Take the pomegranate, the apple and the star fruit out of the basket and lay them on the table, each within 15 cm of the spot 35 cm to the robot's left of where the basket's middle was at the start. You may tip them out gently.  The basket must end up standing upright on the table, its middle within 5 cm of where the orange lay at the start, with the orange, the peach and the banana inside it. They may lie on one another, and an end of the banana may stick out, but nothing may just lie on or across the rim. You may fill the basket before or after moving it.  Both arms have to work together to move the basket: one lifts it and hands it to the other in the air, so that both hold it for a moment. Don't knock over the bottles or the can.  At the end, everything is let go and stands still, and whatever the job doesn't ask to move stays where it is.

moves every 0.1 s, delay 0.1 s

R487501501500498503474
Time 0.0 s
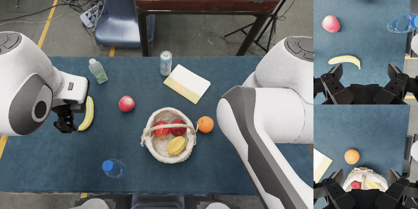C566 R560645295500600498499498400085e558558178 L433643297499600498499498400085e432558180

R474503502500496506474
R449505504500493513475
R432508505499489517490
R422511506499487520500
R419514507498486520500
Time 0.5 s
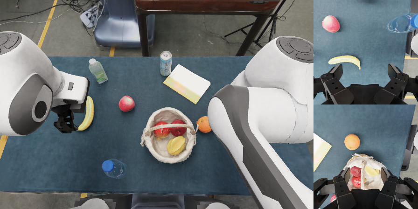C566 R545645296488599498506499400059e561557179 L433643297499600498499498400085e432558180

R427520507498488518500
R437525506497490516500
R457527505498493511500
R473528504498495507500
R488521502499497504500
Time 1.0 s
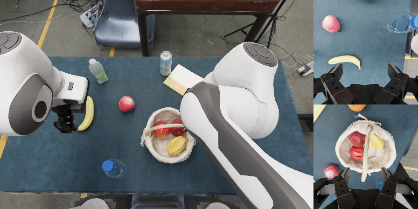C566 R519650297470595495519500402059e564554188 L433643297499600498499498400085e432558180

R495514501
R498509500
R499506499
R499505499
R499505498
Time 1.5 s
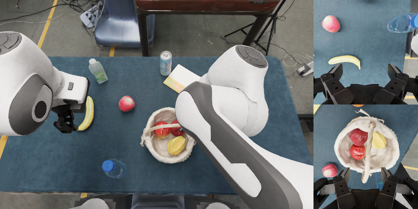C566 R517653298468595493520500402059e564553192 L433643297499600498499498400085e432558180

R499505498
R499504499
R499503499
hold
hold
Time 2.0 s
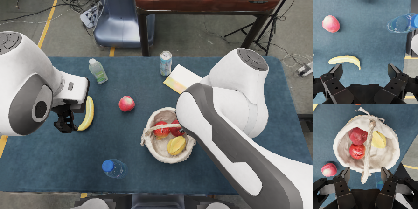C566 R517655298467594493521500402059e564553192 L433643297499600498499498400085e432558180

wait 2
R497510499499504499500
R495519497499507499500
R492527496499507499500
R490531495499506498500
R491525496499504498500
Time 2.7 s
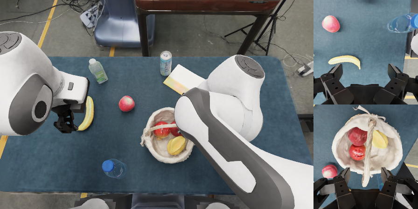C566 R516659297466594495518501402059e564553194 L433643297499600498499498400085e432558180

R492519498499503498500
R495510499499503499500
R496504500
R497500500
R498499500
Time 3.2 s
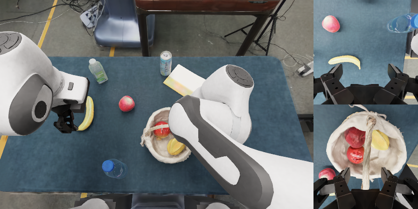C566 R514666297466594495516500401059e563552197 L433643297499600498499498400085e432558180

R498499500
R498499499
R498499499
hold
hold
hold
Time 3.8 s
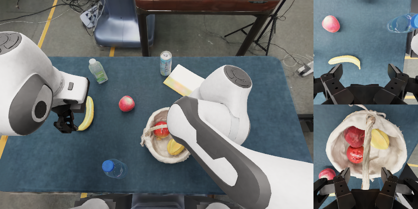C566 R514666296467594495515500401059e563552197 L433643297499600498499498400085e432558180

hold
R502499501
R502499501
R502499501
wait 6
R500499499500499500460 L500500500500500500468
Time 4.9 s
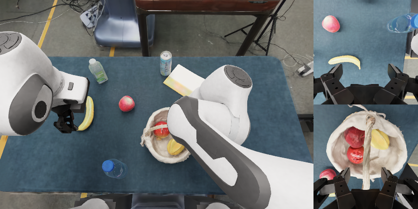C566 R514666297467594495514500401059e563552197 L433643297499600498499498400085e432558180

R500498499500499500460 L500500500500500500468
R500498499500499500460 L500500500500500500470
R500498499500499500460 L500500500500500500486
R500498499500499500472
R500498499500499500482
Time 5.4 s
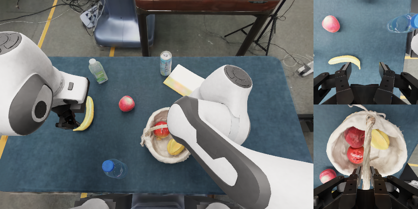C566 R514666297467594495514500401015e563552197 L433643297499600498499498400053e432558180

R500498499500499499489 L505499501497502496500
R500498499500499499489 L510498503493504492500
R500498499500499500489 L519497506487508484500
L526497509481511477500
R501486501 L530497513477513473500
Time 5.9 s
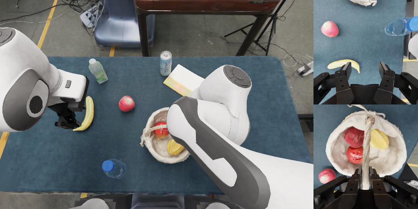C566 R514666296467594495514499401011e563552196 L436642297507600494495494400053e431557183

R501474501 L531498517474514472500
R500452503501498500490 L532498519474515472500
R498434504501497499490 L532498520474515472500
R486433511501489499490 L532497520475515472500
R475440517501480499490 L531496520475515472500
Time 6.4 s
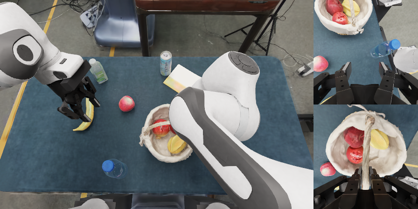C566 R513653296467594493520500402011e563553193 L447640299537586464473473408053e428551208

R465461524500473500490 L531495520476515472500
R458482529499468500490 L530495520476515472500
R457499532498468499490 L531497518476515472500
R459510533497469498490 L531498517476515472500
R466513530496476498490 L535510505479514474500
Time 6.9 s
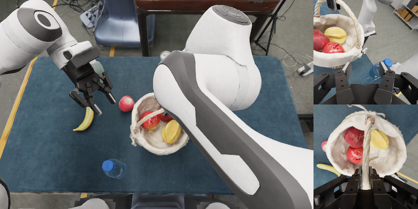C566 R503636301470594486551503414011e563552198 L459637303552555435446462425053e432554237

R473512525497482499490 L539520494481512477500
R482509518498489499490 L537526480487509484500
R489506512499493499490 L534526470492505490500
R493505507499496499490 L527518469496502494500
R494504505 L522512470499499496500
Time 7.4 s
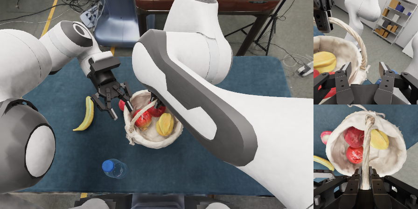C566 R496638307475594479566501425011e558550212 L471646298551530419429462441053e436561255

R494505504 L516506476501498497500
R494506505 L513502480502498497500
R494506505 L509499486502498498500
R495506505 L507498490502498498500
R497504505 L506498493502498498500
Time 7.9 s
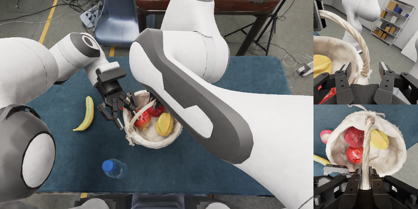C566 R495638307476594478567500426011e557550213 L475649292551528419428462442053e437560253

R499502504 L506498494502498498500
R501500502 L506498495502498498500
L506499495501498498500
R501498499 L505499495
R500498498 L503499496
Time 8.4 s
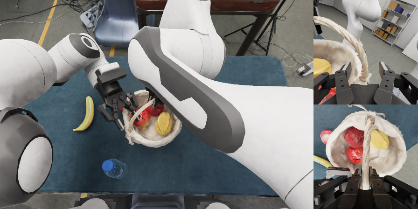C566 R494639309476594477567499426011e556550216 L476649292552528420429463441053e437559252

R500499498 L502499498
R500499498
R501499498
R501499498
R501499498
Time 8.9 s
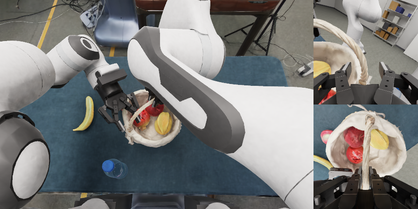C566 R494639309476594477567499426011e556550216 L476648291553528420429464440053e437558250

R501499498
R501500498
R501500498
R501501498
R501502498
R501502498
R501502498
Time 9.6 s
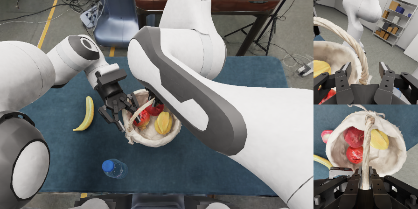C566 R494639308476594477567500426011e557550215 L476648291553528420429464440053e437558250

hold
hold
hold
hold
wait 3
L501500502500500500460
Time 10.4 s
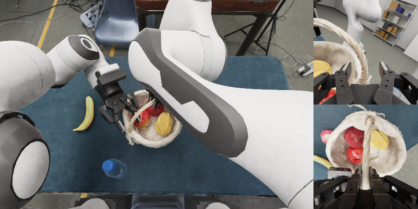C566 R495639308476594478567500426011e557550215 L476648291553528420429464440053e437558250

L502500503500500500460
L501500503500500500460
L501500502500500500465
L500501502500500500480
L500500501499500500488
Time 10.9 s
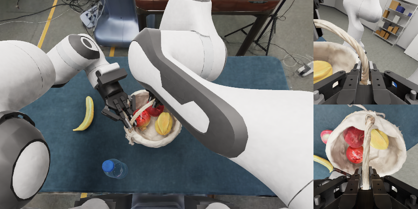C566 R495639308476594478567500426012e557550215 L477648291553529420429464439012e437558250

L500500501499500500488
L500500501499500500488
hold
hold
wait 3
R500499500500500500540
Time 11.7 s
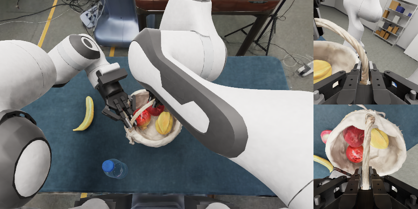C566 R495639308476594478567500426012e557550215 L477648291553528420429464440012e437559251

R500499500500500500540
R500499500500500500540
R500499500500500500540
R503487503499500500540 L500497499
R507476506499500500539 L500497499
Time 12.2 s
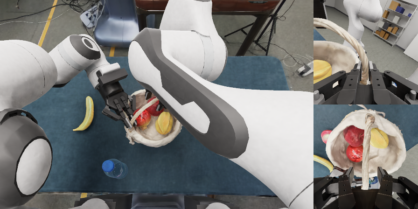C566 R495639308476594478567500426052e557550214 L477649292553528420429464440012e437559251

R524474509500508497527 L494495503500495504490
R540477511501516494515 L488494507500490508490
R554495508502524490500 L476490513500481515490
R560511503502528489500 L465487516502474521490
R561524498503529488500 L455485512503470525490
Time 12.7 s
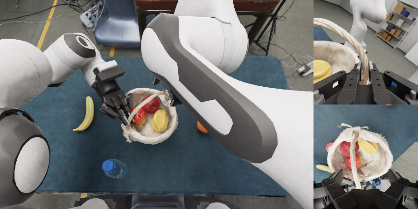C566 R505632312478596484554498416085e559550210 L474648295557531424438455435012e435558249

R560532496504530488500 L450484504503468527490
R558536495504529488500 L441488486502469529490
R556537495504528488500 L434495471500471530490
R552540495504526489500 L429503452499476528490
R549543496504523490500 L428508439498481526490
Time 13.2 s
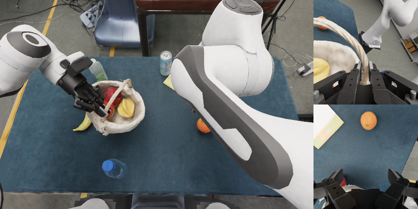C566 R527643313489599494517496402085e560551202 L453643299568551447484440422012e429553232

R544548496503520491500 L430513431497485523490
R540551496503517492500 L433515430497487522490
R535555497502513493500 L434517431497488521490
R531558498501511495500 L434517432498488522490
R526562500500507496500 L434517433498489522490
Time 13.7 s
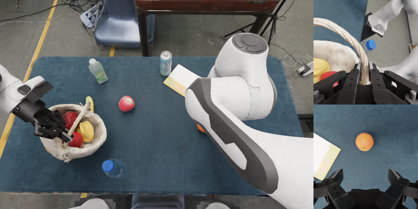C566 R543660311497600500492500400085e559551202 L425646277563563454515433428012e426551210

R522566502499505497500 L434517434498489522490
R518564504499503497500 L444525442496490525490
R515560504498502498500 L453533450493492529490
R511548504 L477543469490496531490
R509537504 L496550485488499532490
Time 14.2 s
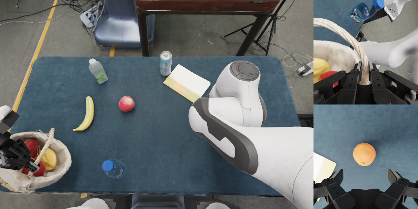C566 R550680310499600501486501401085e558550212 L402652256551574456543433439012e428552198

R507524504 L511553498486503532490
R506514504 L516555504485505532490
R506508504 L516547507485506529490
R506506504 L514539509486506527490
R506505504 L511530510487505525490
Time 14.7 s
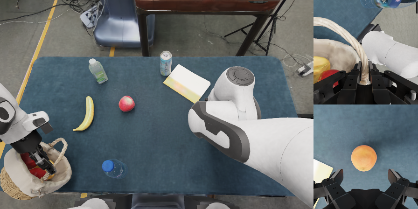C566 R551686311499600500485500401085e557551219 L408668257526577442566442453012e431551203

R506505503 L508525511488505523490
R505505503 L506521511489505521490
R503505503 L505518513490505520490
R501504503 L505516515491505519490
R499502503 L505516516492505518490
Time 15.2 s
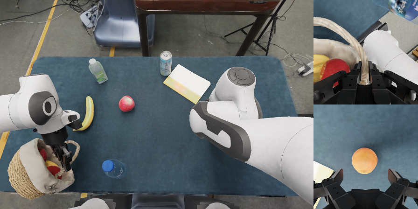C566 R552687311500600500485500401085e558551220 L416675260509571430578452461012e431550217

R499500503 L507515516493505516490
R499499502 L508513516494505514490
R499499501 L509510516495504511490
L510508515496504509490
L512505514497503507490
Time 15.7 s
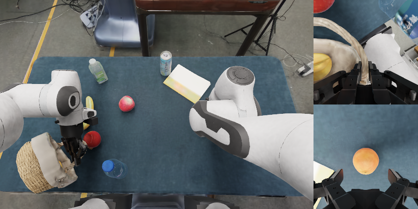C566 R552688312500600500485500401085e557551221 L422679265497566425584461462012e432552230

L514504513497502507490
L516503513497502506490
L517503513497502506490
L518503513497501506490
L519503513496501506490
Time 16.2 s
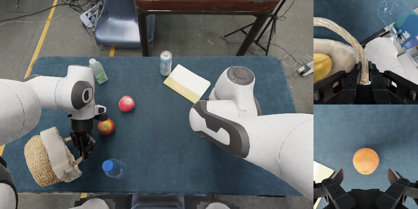C566 R552688312500600500485500401085e557551221 L428680270492563423586465462012e433554238

L518503513496501506490
L518503513496501506490
L518503513496501507490
L518503513496501508490
L517503512495501510490
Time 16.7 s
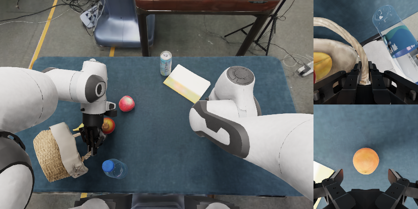C566 R552688312500600500485500401085e557551221 L435681274488559420588468464012e435556245

L516503512494501512490
L514504511493501513490
L513505510492501513490
L510505509492502513490
L507505508492502513490
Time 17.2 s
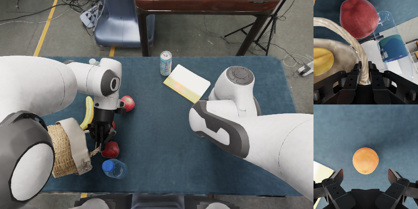C566 R552688312500600499486499401085e557551221 L442681277482551416591477466012e438560254

L503501506492502514490
L499497505492502515490
L490487500496503509490
L481479496501503503490
L467461488510503491490
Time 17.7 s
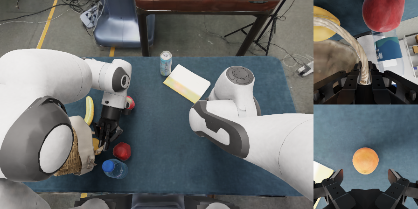C566 R552688312500600499486499401085e557551221 L445681278478539411594484470012e440565260

L454443480517503480490
L447433473521503475490
L447432466524502474490
L457446465521503480490
L469463468517504485490
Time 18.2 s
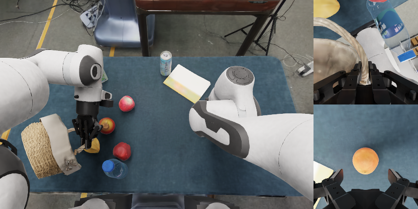C566 R552688312500600499486499401085e557551221 L432662276492556417588465468012e435554239

L482483476511505492490
L489497484506505497490
L493505489503505500490
L493507493502504500490
L493507494502504500490
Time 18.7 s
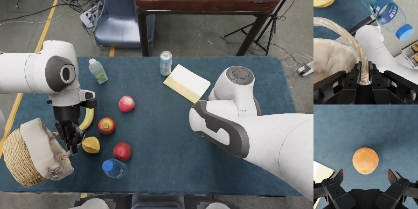C566 R552688312500600499486499401085e557551221 L428654270498565424584460464012e433550219

L493506496502504501490
L493505497503504501490
L493503497502503502490
L494500498502502501490
L497498498
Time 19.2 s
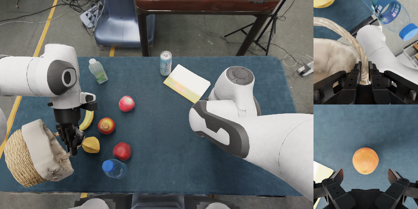C566 R552688312500600499486499401085e557551221 L427656269496565424583460462012e433550219

L498497499
L499498499
hold
hold
hold
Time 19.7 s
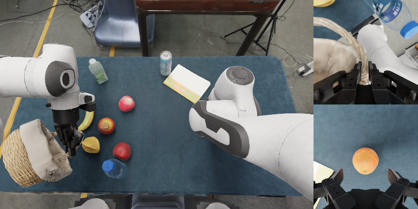C566 R552688312500600499486499401085e557551221 L426655269495566425583461460012e433550217

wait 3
R500505500 L496497499502500496490
R500512500 L492493496505500492490
R500523500 L484486491510500484490
R500534501 L478479486515499478490
R500543502 L475475482518498473490
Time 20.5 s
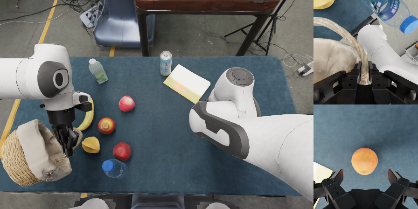C566 R552689311500600500486500401085e557551222 L423654268500569428578455457012e432551213

R500549504500499500500 L476474479520497472490
R500549505 L479474478521498471490
R500546506 L482474479520498471490
R500538506 L486475481518498472490
R500530507 L489476484515498474490
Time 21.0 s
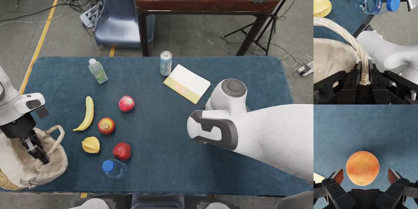C566 R552702310500600500487500401085e557553233 L411645262525580445561443445012e431553193

R500520508 L495480490512498479490
R500513509 L500483495509498483490
R500509509 L505486501505498488490
R500508510 L508488504503498491490
R500508509 L509489505501498493490
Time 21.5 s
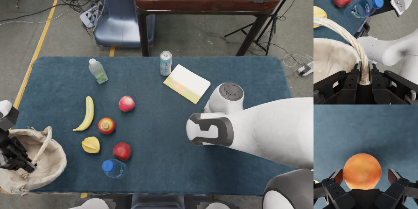C566 R552706309501600500487500401085e556555238 L406642256540580456550440438012e430556184

R500509508 L508490505501498494490
R500508506 L508490505500498494490
R500506503 L508490505500498494490
R500503502 L505491504500498496490
L502494504
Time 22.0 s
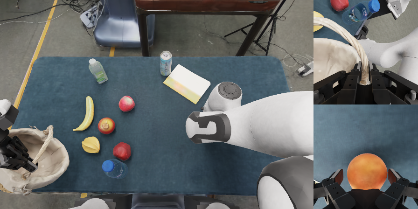C566 R552708312500600500487500401085e556556242 L408640257544579457548439438012e430556184

R500498499 L500497503
R500497499
R500497498
R500497498 L500502501
R500497498 L500502501
R500497498 L500502501
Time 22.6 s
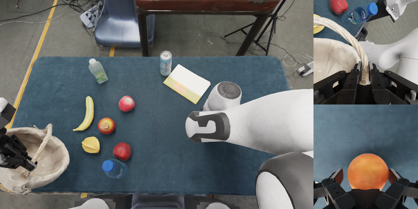C566 R552709312500600499487500401085e556556243 L408639258545578458548438438012e430556184

R500497498
R500497498
R500497498
R500497498
R500498498
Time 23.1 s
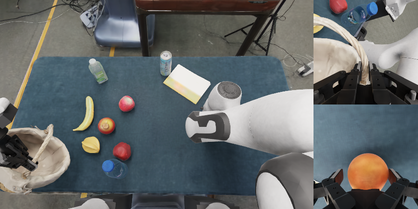C566 R552709312500600500487500401085e556556242 L408639258545578456548437438012e430556185

R501499497
R501500497
R501500497
hold
hold
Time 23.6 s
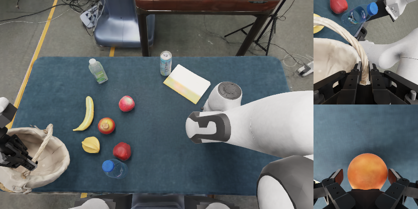C566 R552708312500600500487500401085e556556242 L408639258545578457548438438012e430556185

hold
hold
R500500500500500500460 L509501509501504495490
R500499500500500500460 L517501519502508491490
R500499500500500500460 L532502536504515483490
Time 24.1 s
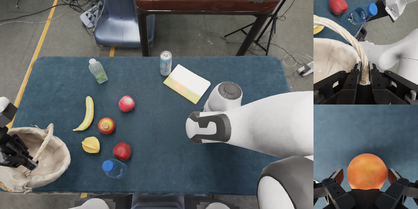C566 R552708312500600500487500401078e556556241 L409639259546577457546437437012e429556187

R500498499500500500460 L541504549505521477490
R500500499499500500460 L546506558505525473490
R500500499499500500460 L546508563505526472490
R500486499500500500460 L546510565505527472490
R500473500 L545509564505526471490
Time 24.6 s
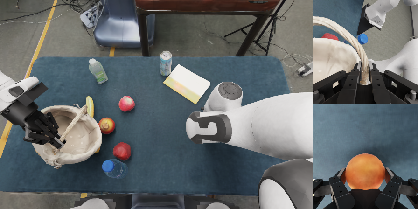C566 R552707311500600500487500401069e557555239 L428639276556566450509435425012e424552205

R506449500500499501490 L551508559506524471490
R511431500500499502490 L556506554506521471490
R520425501501498505490 L565506543506514474490
R526427501502497508490 L571505532506508477490
R531435501502496510490 L576505515505499481490
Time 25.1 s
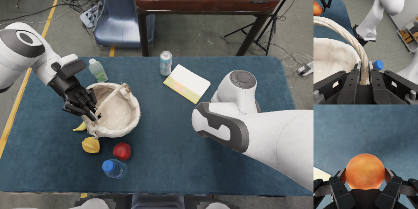C566 R556690311499600499489499401069e558551223 L452643297563549440469445422012e429553234

R534443502501495511490 L578506503505492484490
R534448503501495512490 L579507492506486487490
R534450506501495512490 L579509483505482489490
R530454507501495511490 L580508476504480491490
R527457507500495511490 L581505472504478492490
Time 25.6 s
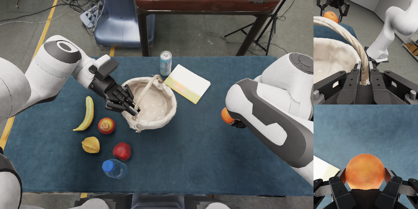C566 R570668309486599501496500400069e562551205 L484647302578538450468455417012e433554238

R519466508500496509490 L580504471503478493490
R513475508500497507490 L578505471503479494490
R506485508500499504490 L576511472502481495490
R500493507 L573516475503483496490
R497496507 L570525478504486498490
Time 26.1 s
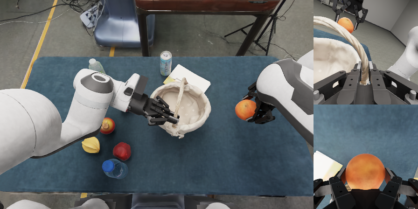C566 R578658310479598500500500400069e564551201 L517651297592529473487458410012e436552229

R497497506 L568532481504489499490
R497497507 L566539485503491500490
R497497507 L567546489503493501490
R498498506 L550550495503495502490
R499499505 L536551501503497502490
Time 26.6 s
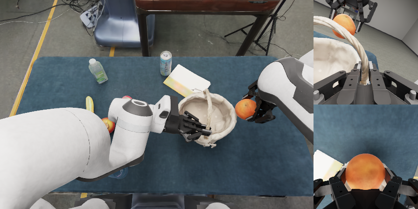C566 R578657310477597501500501400069e564551201 L545661289596527487500459409012e445553232

R490510503 L518542506503498502490
R482519501 L506532508503499501490
R470539499 L500520507504499501490
R461555497 L498510504504500500490
R462571496 L496506504503499501490
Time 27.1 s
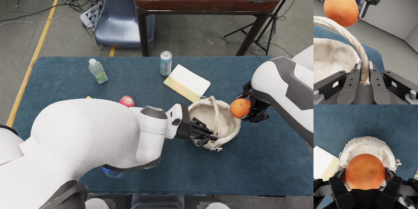C566 R572661311476597500501500400069e563551204 L553674289595528488501458409012e455558242

R468580495 L496506503503499501490
R478571496 L496506503503499501490
R487561497 L496506503503499501490
R493545499 L496506503503499501490
R495534500 L496506503503499501490
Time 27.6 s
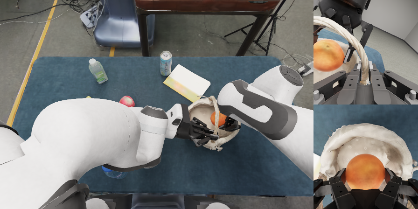C566 R561685310476597499500499400069e562551218 L553674289595527489501458409012e455558242

R496523500 L496505502503499501490
R496517500 L496505501
R497511499 L496504501
R498507499 L496504500
R499505499 L496504500
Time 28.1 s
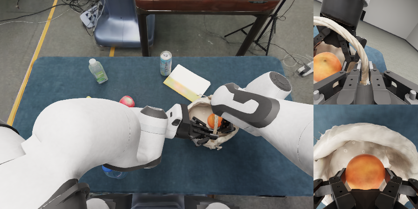C566 R560692310476597499500499400069e561551225 L553674290596528490502461408012e455558243

R499504499 L497504499
R499504499 L497504499
R499504498 L497504499
R500504497 L497503499
R500502498 L497503499
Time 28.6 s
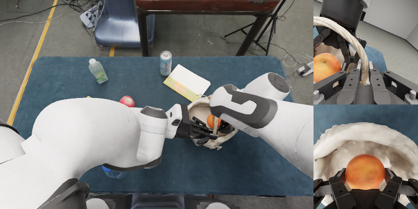C566 R560692310477597500500500400069e561551226 L553675290596528490502461408012e455558243

L497503499
L497503499
L497503499
L497503499
R501499500500500500514 L497503499500500501540
R501498500500500500509 L497503499500500501540
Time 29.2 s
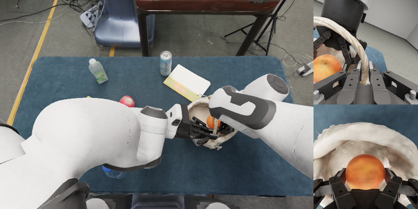C566 R560693310477597500500500400069e561551226 L553675290596528490502461408012e455558243

R500498500500500500509 L497503499500500501540
R500498500500500500505 L499499497499501500540
R503486500 L501496496499501499540
R506473500 L502494496499501499537
R513449501 L490490497499501499524
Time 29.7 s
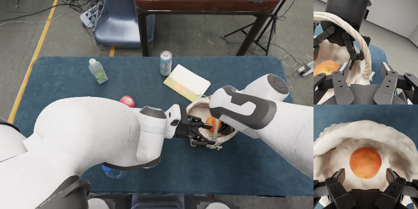C566 R560693310477597500500500400078e561551224 L551677291595530491503462408067e454558243

R519428500 L477485499499501499512
R528414497501495499500 L453479501496498502500
R535409493502490498500 L431472502494496506500
R541420487503481495500 L425472500489490514500
R545434485504472492500 L428474496486485520500
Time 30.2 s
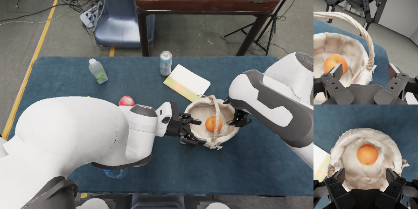C566 R567669311476597499508501400078e564551209 L540676294594533493508459409085e450556240

R546451484504467491500 L438480492484482524500
R545462484503465490500 L447484489483481525500
R545467484503464490500 L451488490483481526500
R545468485503464489500 L453492491483481526500
R545466484503464489500 L454493494483480526500
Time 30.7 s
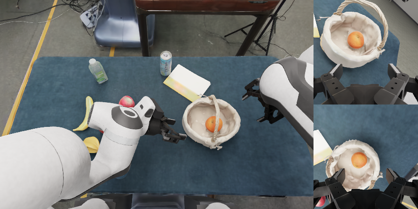C566 R581652308485599498549506413078e565552197 L518673294580560504542449425085e438551220

R545464484503464490500 L455494495484479526500
R542466484503467490500 L454494496484478526500
R539468484503470491500 L453495498485478526500
R530474486502477492500 L450496499485478527500
R523479487501483494500 L449497499485477527500
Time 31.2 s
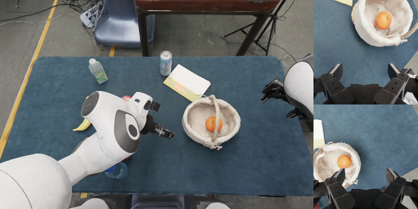C566 R595642305495600500582504443078e567554191 L503674293552585503575456451085e434551208

R515486490500490495500 L449499496485477527500
R511490491499495496500 L450500496485478527500
R508493492499498496500 L450503496485478527500
R507494493499499496500 L451504496485478527500
R507494493499499496500 L450510495485478528500
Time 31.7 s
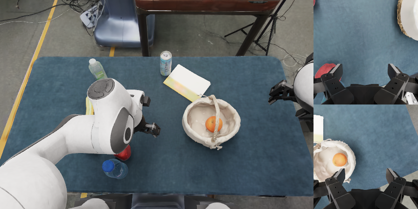C566 R597639303497600501588503453078e567554189 L484677291520598493596479482085e438551203

R507494493499499496500 L450516494484478528500
R505494494 L454524493485479526500
R503494495 L458531493486481524500
R501496497 L469529495489485518500
L477524497491489514500
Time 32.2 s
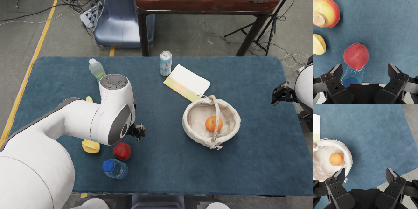C566 R599638302500600501589500454078e567555187 L465685286492597476599510508085e443551210

L488514502494493509500
R500502501 L494505506497496507500
R500502501 L497499508499498505500
R500502501 L497496509501499505500
R500502501 L497495508501499504500
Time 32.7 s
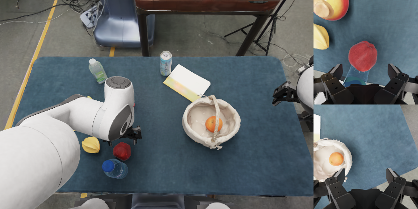C566 R599637301500600501589500454078e567555186 L462691284488594469598517513085e443551219

R500502501 L496496507501499504500
R500502501 L497497506501499503500
R500502501 L498498504
R500502501 L499500502
R500502501
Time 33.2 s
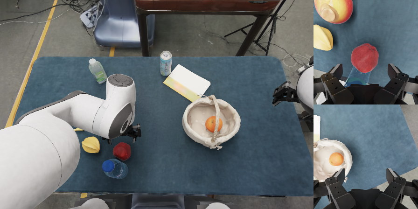C566 R599637301500600501588500453078e567555186 L461689286485594470597520514085e443551220

R500502501
R500502501
R500502501
hold
hold
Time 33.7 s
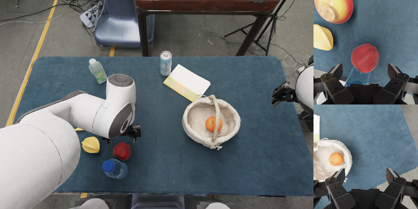C566 R599637302501600500588500453078e567555187 L461690285485594469597520514085e443551220

hold
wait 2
L498509496500502500500
L497518492500504499500
L495527489500504499500
L494534486500504498500
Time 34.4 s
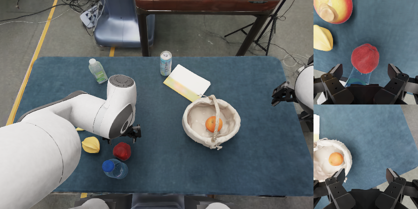C566 R599638302501600500588500453078e567555187 L461691285484594469597521512085e442551222

L493536485500503498500
L493536486
L494532488
L494528489
L496522492
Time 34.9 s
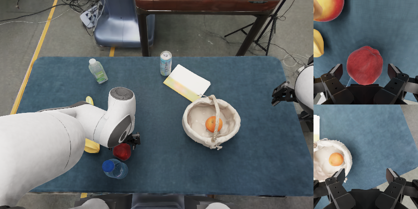C566 R599638302501600500588500453078e567555187 L459703281484594469598519509085e441552230

L496517493
L497510496
L497506497
L496503498
L496502498
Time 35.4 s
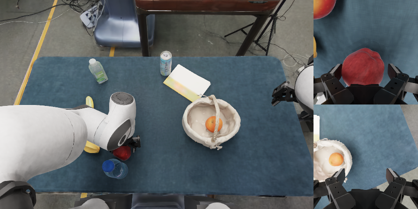C566 R599638302501600500588500453078e567555187 L459707279485594468598519509085e441553236

L496502498
L496502498
L496502498
L496501498
L497499499
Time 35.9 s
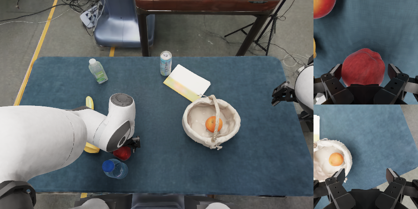C566 R599638302501600500588500453078e567555187 L459708279485594469598519509085e441553236

L498498500
L498498501
L499498501
L499498501
L499498501
L500498500
L500498500
L500498500
L500498500
L500498500
hold
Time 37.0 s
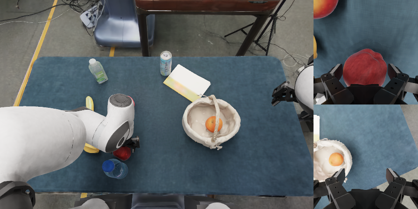C566 R599638302501600500588500453078e567555187 L458708279485594470598519510085e441553235

hold
L500500498
hold
hold
hold
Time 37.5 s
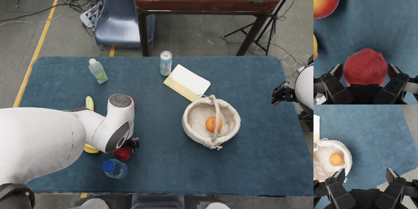C566 R599638302501600500588500453078e567555187 L458708279485594470598519509085e441553235

hold
hold
L500499500499500500460
L500498500499500500460
L500498500499500500460
L500500500499500500460
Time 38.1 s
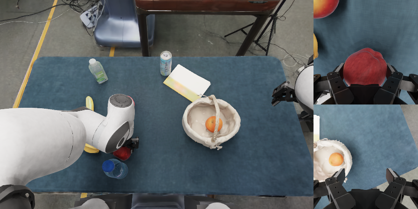C566 R599638302501600500588500453078e567555187 L458708279484594470598519509071e441553235

L501500499499500500460
L501500499499500500460
L501500499499500500460
hold
L500489504500498500490
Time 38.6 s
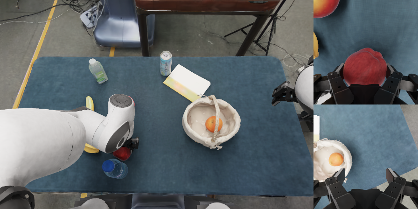C566 R599638302501600500588500453078e567555187 L458708279484594470598519509070e441553234

L498478507500496500490
L494476516500486499490
L490477523501476499490
L487489527501470498490
L485501526500467498490
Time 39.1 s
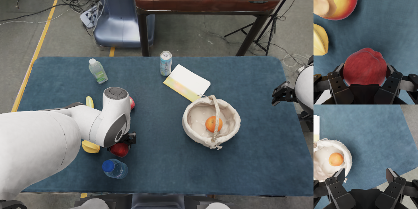C566 R599638302501600500588500453078e567555187 L455702282487594468596521521070e440552230

L490513519499475498490
L497522513498483498490
L504525508498490497490
L508526508498494497490
L507521507499496497490
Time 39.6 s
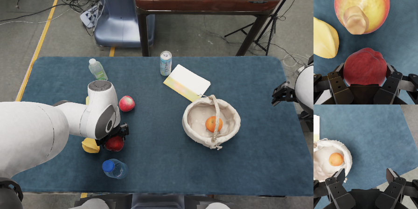C566 R599638302501600500588500453078e567555187 L450703287494594467588521542070e438553233

L505516508499497498490
L503512509500497498490
L502509509500497499490
L502509509500497499490
L502509508500497499490
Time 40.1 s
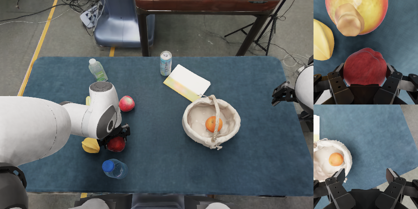C566 R599638302501600500588500453078e567555187 L451705287495594466588520543070e437554237

L502509506
L502508504
L501505502
L501502501
hold
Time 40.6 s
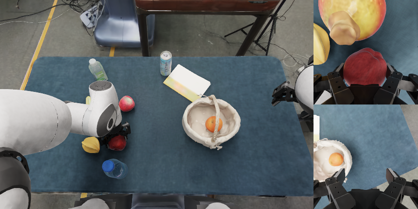C566 R599638302501600500588500453078e567555187 L452708288498594465587519546070e436555241

hold
hold
L500499500500501500515
L500499500500501500515
L500499500500501500515
L500499500500500500509
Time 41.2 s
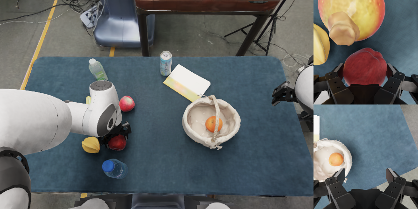C566 R599638302501600500588500453078e567555187 L452708289497594465587519545080e436555241

L500486504
L500473509
L501450518501502500500
L501429525502505499500
L504427536505518496500
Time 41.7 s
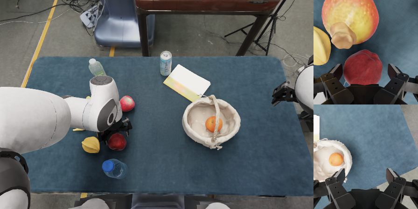C566 R599638302501600500588500453078e567555187 L452703293497594465587520545085e436554240

L507433544508530493500
L510453545509540491500
L511472543509545491500
L511486541509548491500
L512494543509549491500
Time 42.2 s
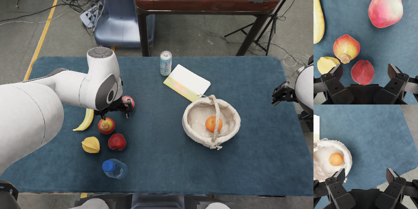C566 R599638302501600500588500453078e567555187 L454685312493597479599509509085e438552233

L513499545509550491500
L514501547509550491500
L513503545508546491500
L511504541508542492500
L507508530506531495500
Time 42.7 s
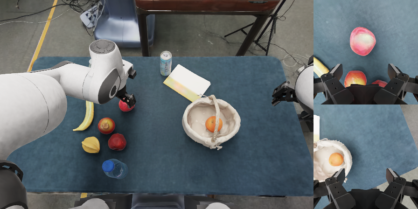C566 R599637302501600501588500453078e567555187 L458685329497600496587501451085e437554238

L504512520504521497500
L502509510501513498500
L501504504500508499500
L499499502500505500500
L499495502501504500500
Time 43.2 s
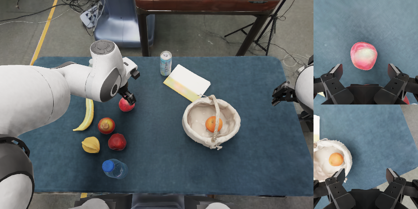C566 R599637302501600501588500453078e567555187 L459689336500600500575500434085e436556245

L498495501501503500500
L498495501501503500500
L499495500
L500496499
L501496498
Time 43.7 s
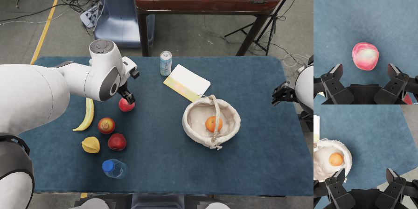C566 R599637302501600501588500453078e567555187 L459689337500600500573500432085e435556245

L502496498
L501496497
L500496498
L499497498
L499498497
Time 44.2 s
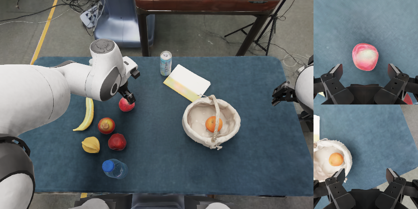C566 R599637302501600501588500453078e567555187 L459688337500600501573501431085e436556245

L500499496
L500501496
L500501496
L501501496
L501500497
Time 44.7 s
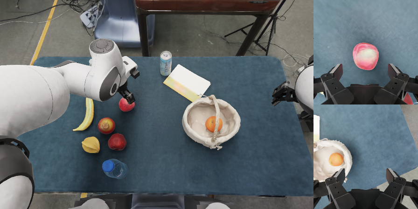C566 R599637302501600501588500453078e567555187 L459688337500600501573501431085e436556244

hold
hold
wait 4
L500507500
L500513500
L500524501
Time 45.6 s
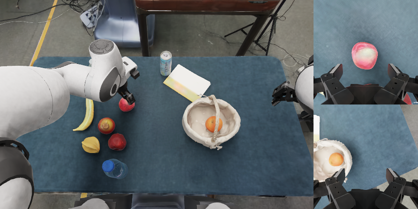C566 R599637302501600501588500453078e567555187 L459688336500600501573500432085e436556244

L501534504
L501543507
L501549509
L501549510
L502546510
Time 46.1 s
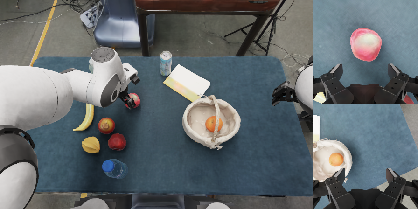C566 R599637302501600501588500453078e567555187 L459697334501600500573499431085e435558249

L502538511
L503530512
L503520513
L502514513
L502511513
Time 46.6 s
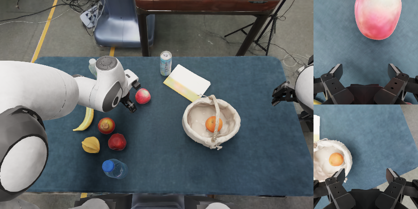C566 R599637302501600501588500453078e567555187 L459706333501600499573498431085e435561256

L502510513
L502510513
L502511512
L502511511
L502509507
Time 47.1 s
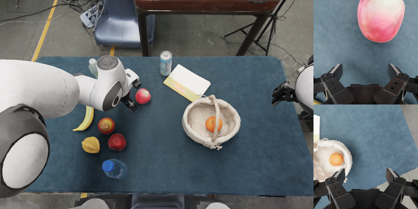C566 R599637302501600501588500453078e567555187 L459706335501600501573500432085e435562257

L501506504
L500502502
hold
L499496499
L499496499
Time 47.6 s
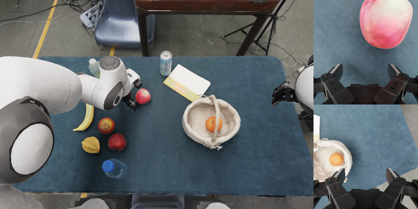C566 R599637302501600501588500453078e567555187 L459709337501600500573500432085e434564260

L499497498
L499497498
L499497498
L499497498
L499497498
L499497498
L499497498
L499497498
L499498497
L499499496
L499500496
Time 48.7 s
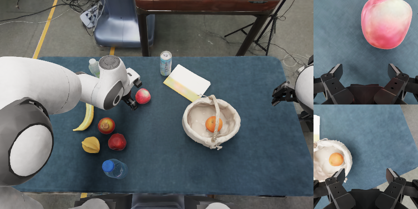C566 R599637302501600501588500453078e567555187 L459708337501600501573500432085e434564260

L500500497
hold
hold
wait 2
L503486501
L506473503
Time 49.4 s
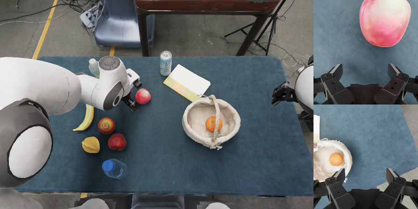C566 R599637302501600500588500453078e567555187 L459708337500600501573500432085e435563259

L522457510499502500500
L537445516499504499500
L553462525499508498500
L563485530498511498500
L549515524497509497500
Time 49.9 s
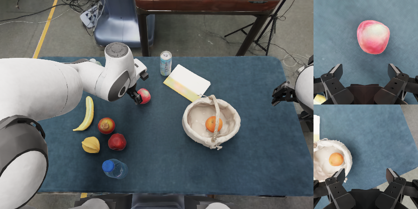C566 R599637302501600500588500453078e567555187 L468694341498600503569504428085e437560253

L532539518496505497500
L514551514496502497500
L504553513497501498500
L503544514
L504533513
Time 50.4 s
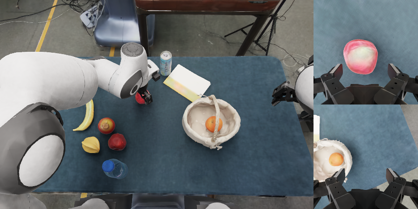C566 R599637302501600500588500453078e567555187 L477702343499600500564501423085e440564261

L506521513
L507514513
L506510512
L505509512
L504510511
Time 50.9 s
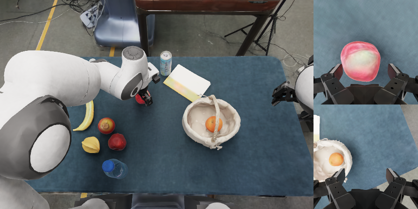C566 R599637302501600500588500453078e567555187 L477706343499600499564500423085e440567264

L504510511
L504510510
L504509507
L503506504
L501503502
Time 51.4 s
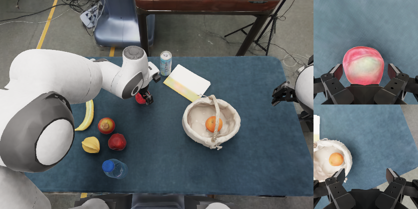C566 R599637302501600500588500453078e567555187 L478708346500600500564500423085e440569267

L500499500
L499497499
L499496499
L499496498
L499497498
L499497498
L499497498
L498497498
L498497498
L498497498
L498497497
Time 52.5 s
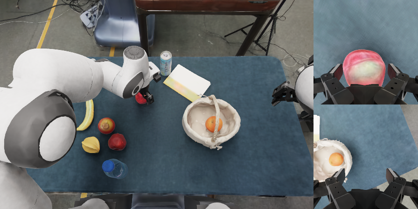C566 R599637302501600500588500453078e567555187 L479709347500600500564500423085e440570268

L498498497
L498499496
L499500496
L499500497
hold
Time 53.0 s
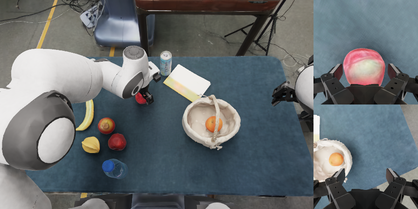C566 R599637302501600500588500453078e567555187 L478708346500600500564500423085e440570267

hold
hold
hold
L500500500500499500460
L500500500500499500460
L500500500500500500460
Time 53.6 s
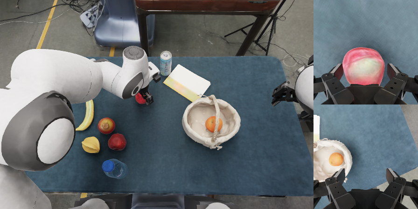C566 R599637302501600500588500453078e567555187 L478708346500600500564500423075e440569267

L501500500500500500460
L501502499500500500460
L501502500500500500460
L501501501500500500460
hold
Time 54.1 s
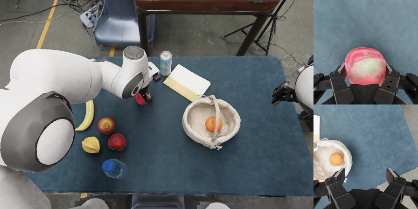C566 R599637302501600500588500453078e567555187 L478708346500600500564500423065e440568266

L501488501
L501475501
L501450500
L502428499
L512416493500503497490
L520412487500507495490
L537429475501514492490
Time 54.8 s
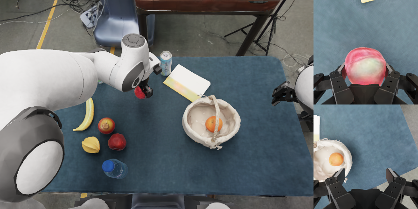C566 R599637302501600500588500453078e567555187 L480690346499600502564502424065e440562257

L550448464501519490490
L561471455501523489490
L566486451501525489490
L568493451502526488490
L570494454504526487490
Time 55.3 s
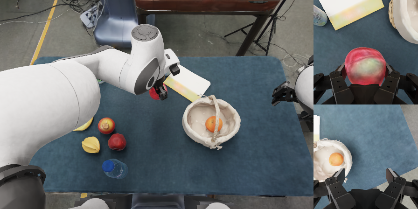C566 R599637302501600500588500453078e567555187 L500673334510599503545498411065e443555241

L569493455505526487490
L568491456505526487490
L568497459505525488490
L567504462505524488490
L557529474503517490490
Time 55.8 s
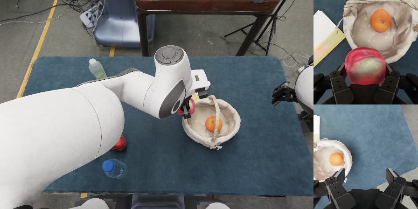C566 R599637302501600500588500453078e567555187 L527672316524597502514498401065e447555237

L547552485501511492490
L535560497499506494490
L526559505499504496490
L520547509498502497490
L518534511
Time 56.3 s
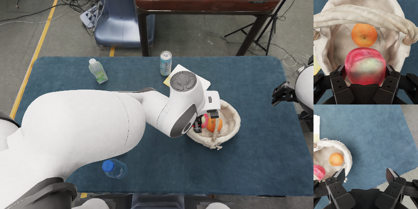C566 R599637302501600500588500453078e567555187 L540686308529596501501501400065e452559246

L517521511
L516514510
L513509508
L511506507
L510504507
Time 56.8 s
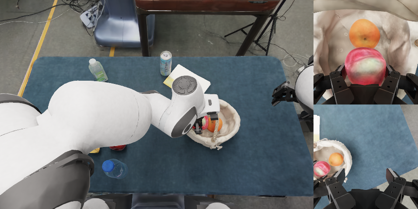C566 R599637302501600500588500453078e567555187 L542693309530595500501499400065e454563253

L509504508
L509504508
L509504508
L508504507
L507503505
L504502503
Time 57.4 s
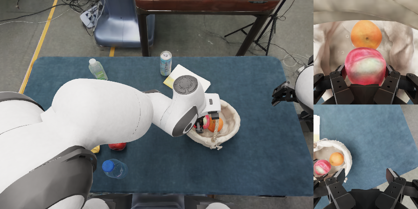C566 R599637302501600500588500453078e567555187 L544694310531595500501500400065e455564254

L502500501
L500499500
L498498500
L498498499
L498498499
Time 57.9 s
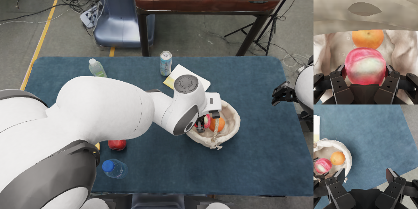C566 R599637302501600500588500453078e567555187 L545695311532595500501499400065e455565256

L498498499
L498498499
L498498499
L498498499
L498498499
L498498499
L498498499
L498498499
L498498499
L498498499
L498499499
L498500498
L498500498
L498501498
hold
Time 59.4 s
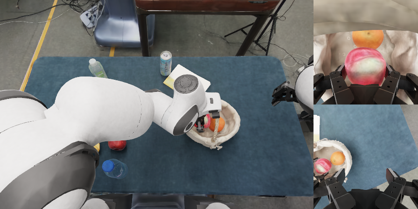C566 R599637302501600500588500453078e567555187 L545694311532595500501500400065e455564255

hold
hold
hold
hold
L500499501500500500514
L500499501500500500509
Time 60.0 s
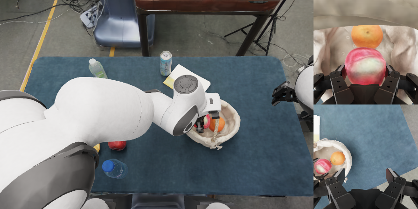C566 R599637302501600500588500453078e567555187 L544694311531595500501500400065e455564255

L500499501500500500509
hold
L496487500
L492475500
L481453499500499500500
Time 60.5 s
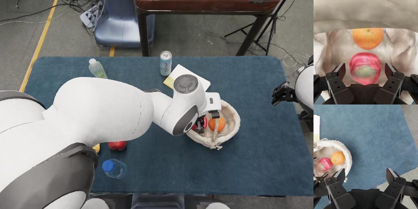C566 R599637302501600500588500453078e567555187 L544693311532595501501500400074e454563253

L472436497
L450440495499494501500
L433452494500489501500
L418476493500484502500
L411494492500481502500
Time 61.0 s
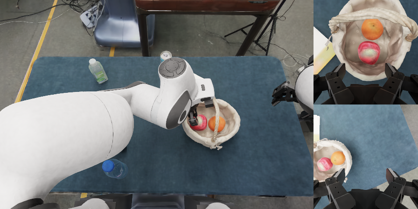C566 R599637302501600500588500453078e567555187 L531674313531595503511499401074e448555237

L410505493499480501500
L412507494499479500500
L415506497500479500500
L418504499501479500500
L420503500501479499500
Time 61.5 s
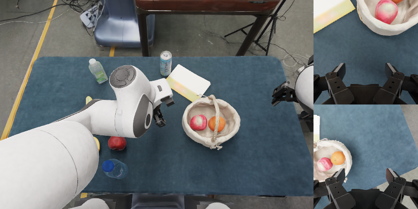C566 R599637302501600500588500453078e567555187 L496677312525596509539498408074e444551219

L421503500501478499500
L421503500502478499500
L421503501502478499500
L421503501502478499500
L421503501501477499500
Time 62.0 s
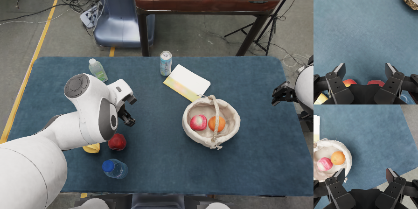C566 R599637302501600500588500453078e567555187 L463680312519597515565499424074e442551211

L422504502501477500500
L421504503501477500500
L422509504501479501500
L422514504500480501500
L433525505500484501500
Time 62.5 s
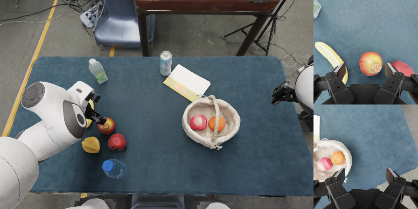C566 R599637302501600500588500453078e567555187 L432682312513597521585500447074e440551211

L443536506499488500500
L461540507499495500500
L474540508
L487529511
L495518513
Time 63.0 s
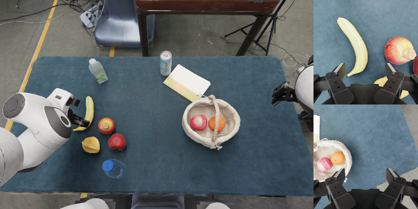C566 R599637302501600500588500453078e567555187 L413691310509597523592501460074e435551220

L499510515
L500506514
L500505513
L500506512
L501506510
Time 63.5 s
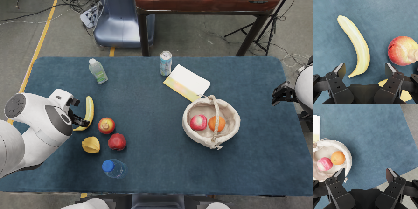C566 R599637302501600500588500453078e567555187 L412693311509597522591501460074e433551225

L501506507
L500505504
L500502502
hold
L500497499
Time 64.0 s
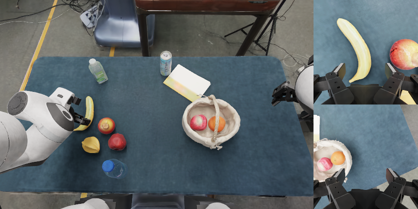C566 R599637302501600500588500453078e567555187 L412695314510597522591500458074e432552229

L500497498
L500497498
L501497498
L501497498
L501497498
L501497498
L501497498
L501497498
L500497498
L501498498
L501499497
L501500497
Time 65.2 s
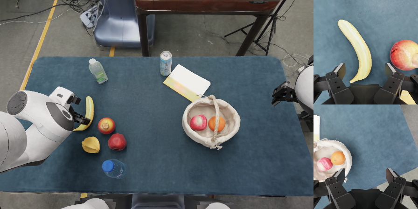C566 R599637302501600500588500453078e567555187 L412694314510597523591500458074e432551229

L501500497
hold
hold
hold
hold
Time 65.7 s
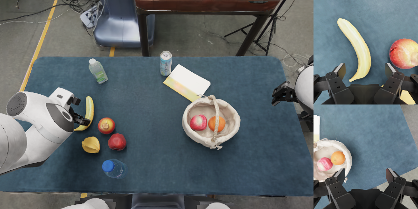C566 R599638302501600500588500453078e567555187 L412694313510597523591500458074e432551228

hold
L500513503499499500480
L500526506499499500480
L499538506499499500482
L498549506
L497552507
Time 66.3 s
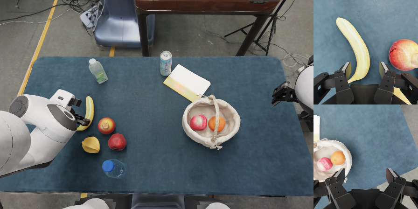C566 R599638302501600500588500453078e567555187 L413697313511596524592500460054e432552231

L496551510
L496542512
L495535513
L494525512
L493518511
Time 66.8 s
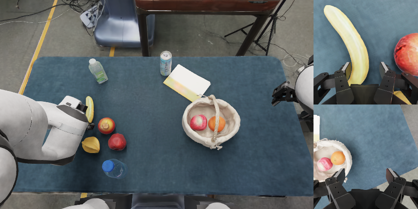C566 R599638302501600500588500453078e567555187 L414709313510597523591500459054e428556245

L494513509
L494511508
L495511507
L495511507
L496511506
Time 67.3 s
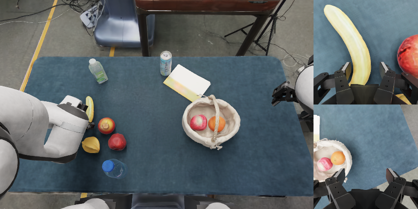C566 R599638302501600500588500453078e567555187 L413710314510597523591500459054e427558248

L497510504
L498508502
L500504500
hold
L501497499
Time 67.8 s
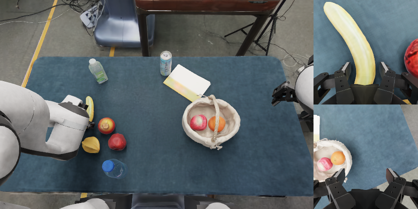C566 R599638302501600500588500453078e567555187 L412714315510597522591500460054e425560252

L500496499
L500496499
L500496499
L500496499
L500496499
L500496499
L500496499
L500497499
L500497498
L501498497
L501499497
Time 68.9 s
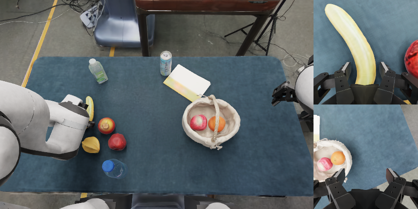C566 R599638302501600500588500453078e567555187 L412713316510597522591500459054e425559252

L501500496
L501500497
L501500498
hold
hold
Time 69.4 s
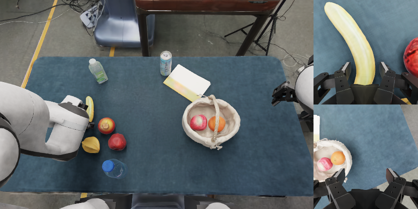C566 R599638302501600500588500453078e567555187 L412713315509597522591500459054e425559251

hold
hold
L501500501500500500460
L501500501500500500460
L501500501500500500460
L501500501500500500463
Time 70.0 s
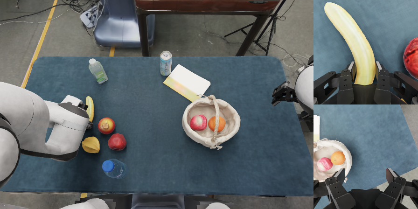C566 R599638302501600500588500453078e567555187 L412713315510597522591500459035e425559251

L501500500500500500466
L501501500500500500467
L501501500500500500467
hold
L502487500
L503473500
L505447500
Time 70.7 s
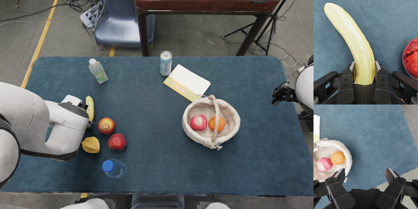C566 R599638302501600500588500453078e567555187 L412712315510597522591500459033e426558248

L506425497
L516412493501504501490
L525408489502509502490
L546427485502522504490
L561447484503532507490
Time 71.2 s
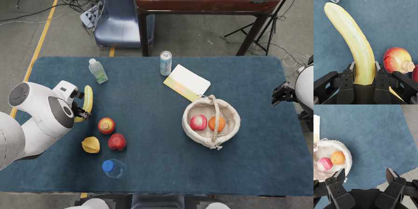C566 R599638302501600500588500453078e567555187 L419687317513597522588498453033e433551224

L575470485503539508490
L581484488503545509490
L581491490502547509490
L579492492503548509490
L577490495503548509490
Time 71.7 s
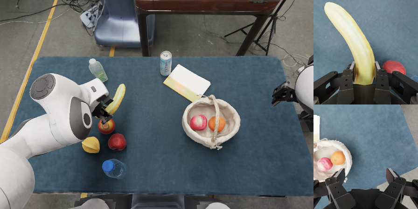C566 R599638302501600500588500453078e567555187 L450675312518597518554506416033e438551204

L578487498503549509490
L579486501503549509490
L581487503503549508490
L582491505503548508490
L584495507502547508490
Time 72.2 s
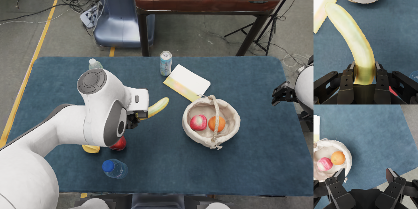C566 R599638302501600500588500453078e567555187 L481669307518598512495513401032e438551203

L583503508501540507490
L583509510500534506490
L579516511499524504490
L575521511499516503490
L573525512499509502490
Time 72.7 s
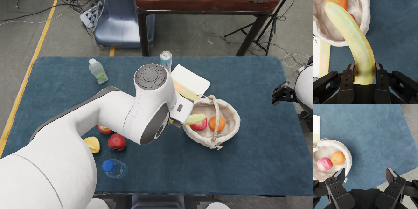C566 R599638302501600500588500453078e567555187 L511667304516599507451514414032e442551214

L573527513499504501490
L570531513
L567534513
L550537513
L534539513
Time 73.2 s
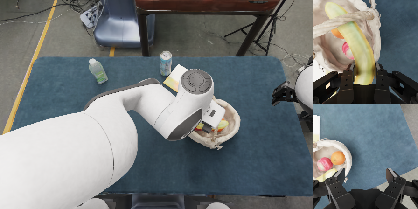C566 R599638302501600500588500453078e567555187 L533675303514599505446512417032e449554232

L521538513
L513535513
L510527513
L510521512
L510515512
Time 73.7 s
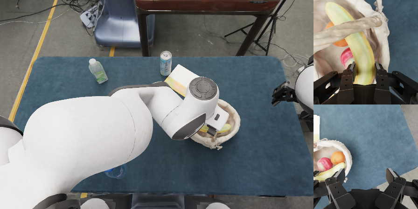C566 R599638302501600500588500453078e567555187 L538685304514599503446510417032e453558242

L509511511
L509510511
L509509511
L509509511
L509509511
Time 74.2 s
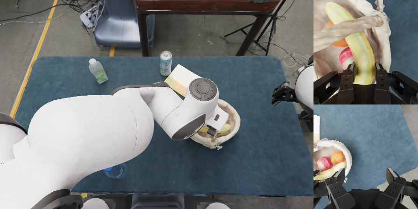C566 R599638302501600500588500453078e567555187 L539686304514599504446511417032e454558243

L508509509
L506508506
L504505504
L501501502
L500497500
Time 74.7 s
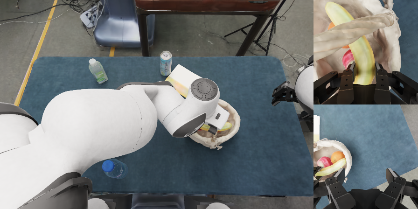C566 R599638302501600500588500453078e567555187 L541689306515599504446512416032e455560247

L498496499
L497496499
L497497498
L497497498
L497497498
L497497499
L497497499
L497497499
L497498498
L497499498
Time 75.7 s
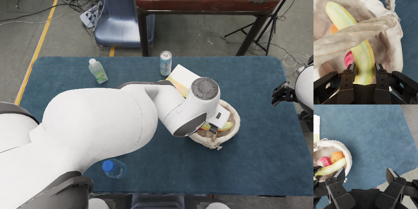C566 R599638302501600500588500453078e567555187 L541688307515599505446513417032e456560247

L496500497
L497501498
L498500498
hold
hold
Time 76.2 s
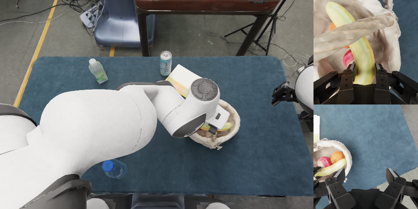C566 R599638302501600500588500453078e567555187 L541688306515599505446512417032e455560247

hold
hold
L500500500500500500514
L500499500500500500513
L500499500500500500513
L500499500500500500507
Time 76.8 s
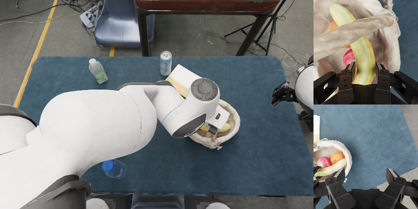C566 R599638302501600500588500453078e567555187 L541688306515599505446512417041e455560246

L498486499
L495473498
L482451498
L471433497
L452426498
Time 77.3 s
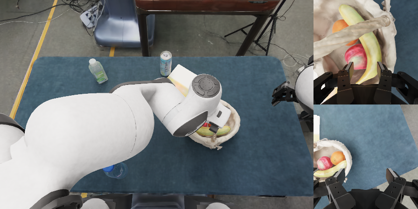C566 R599638302501600500588500453078e567555187 L539681306514599505447512416045e453557240

L437428498
L435438496
L438448496
L454464495
L468475496499502498500
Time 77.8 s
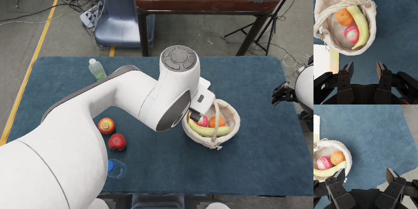C566 R599638302501600500588500453078e567555187 L518655307512599506448512416045e443551216

L485489497499502497500
L496497498498502497500
L502502499498503496500
L503503500498503497500
L504502501498503497500
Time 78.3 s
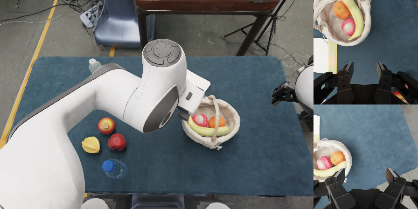C566 R599638302501600500588500453078e567555187 L511650306511599507448512415045e440551208

L504501501498503496500
L503501502499503497500
L502501502
L502502502
L503502501
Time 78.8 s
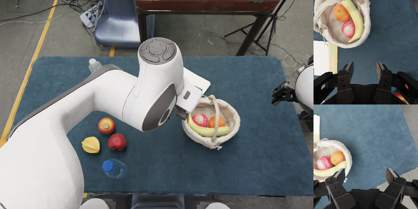C566 R599638302501600500588500453078e567555187 L511650306514599505446512416045e440551208

L503502501
L502502501
L502502501
L501501502
L501501502
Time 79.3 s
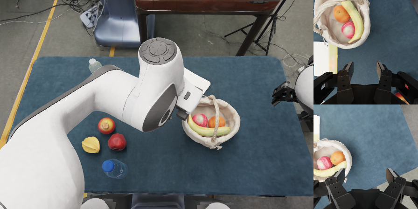C566 R599638302501600500588500453078e567555187 L511650306514599505446512417045e440551208

L501501502
L501501502
L501501501
hold
hold
hold
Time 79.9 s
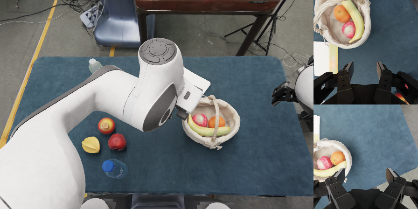C566 R599638302501600500588500453078e567555187 L512651306515599505446512417045e440551208

hold
hold
hold
hold
hold
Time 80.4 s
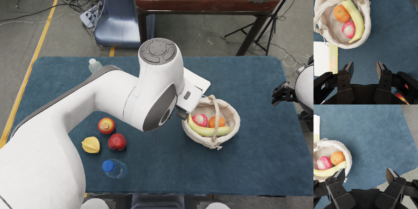C566 R599638302501600500588500453078e567555187 L512651306515599505446512417045e440551208

hold
hold
hold
hold
hold
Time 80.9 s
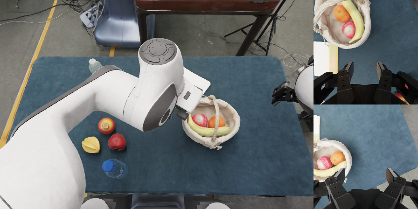C566 R599638302501600500588500453078e567555187 L512651306515599505446512417045e440551208

done
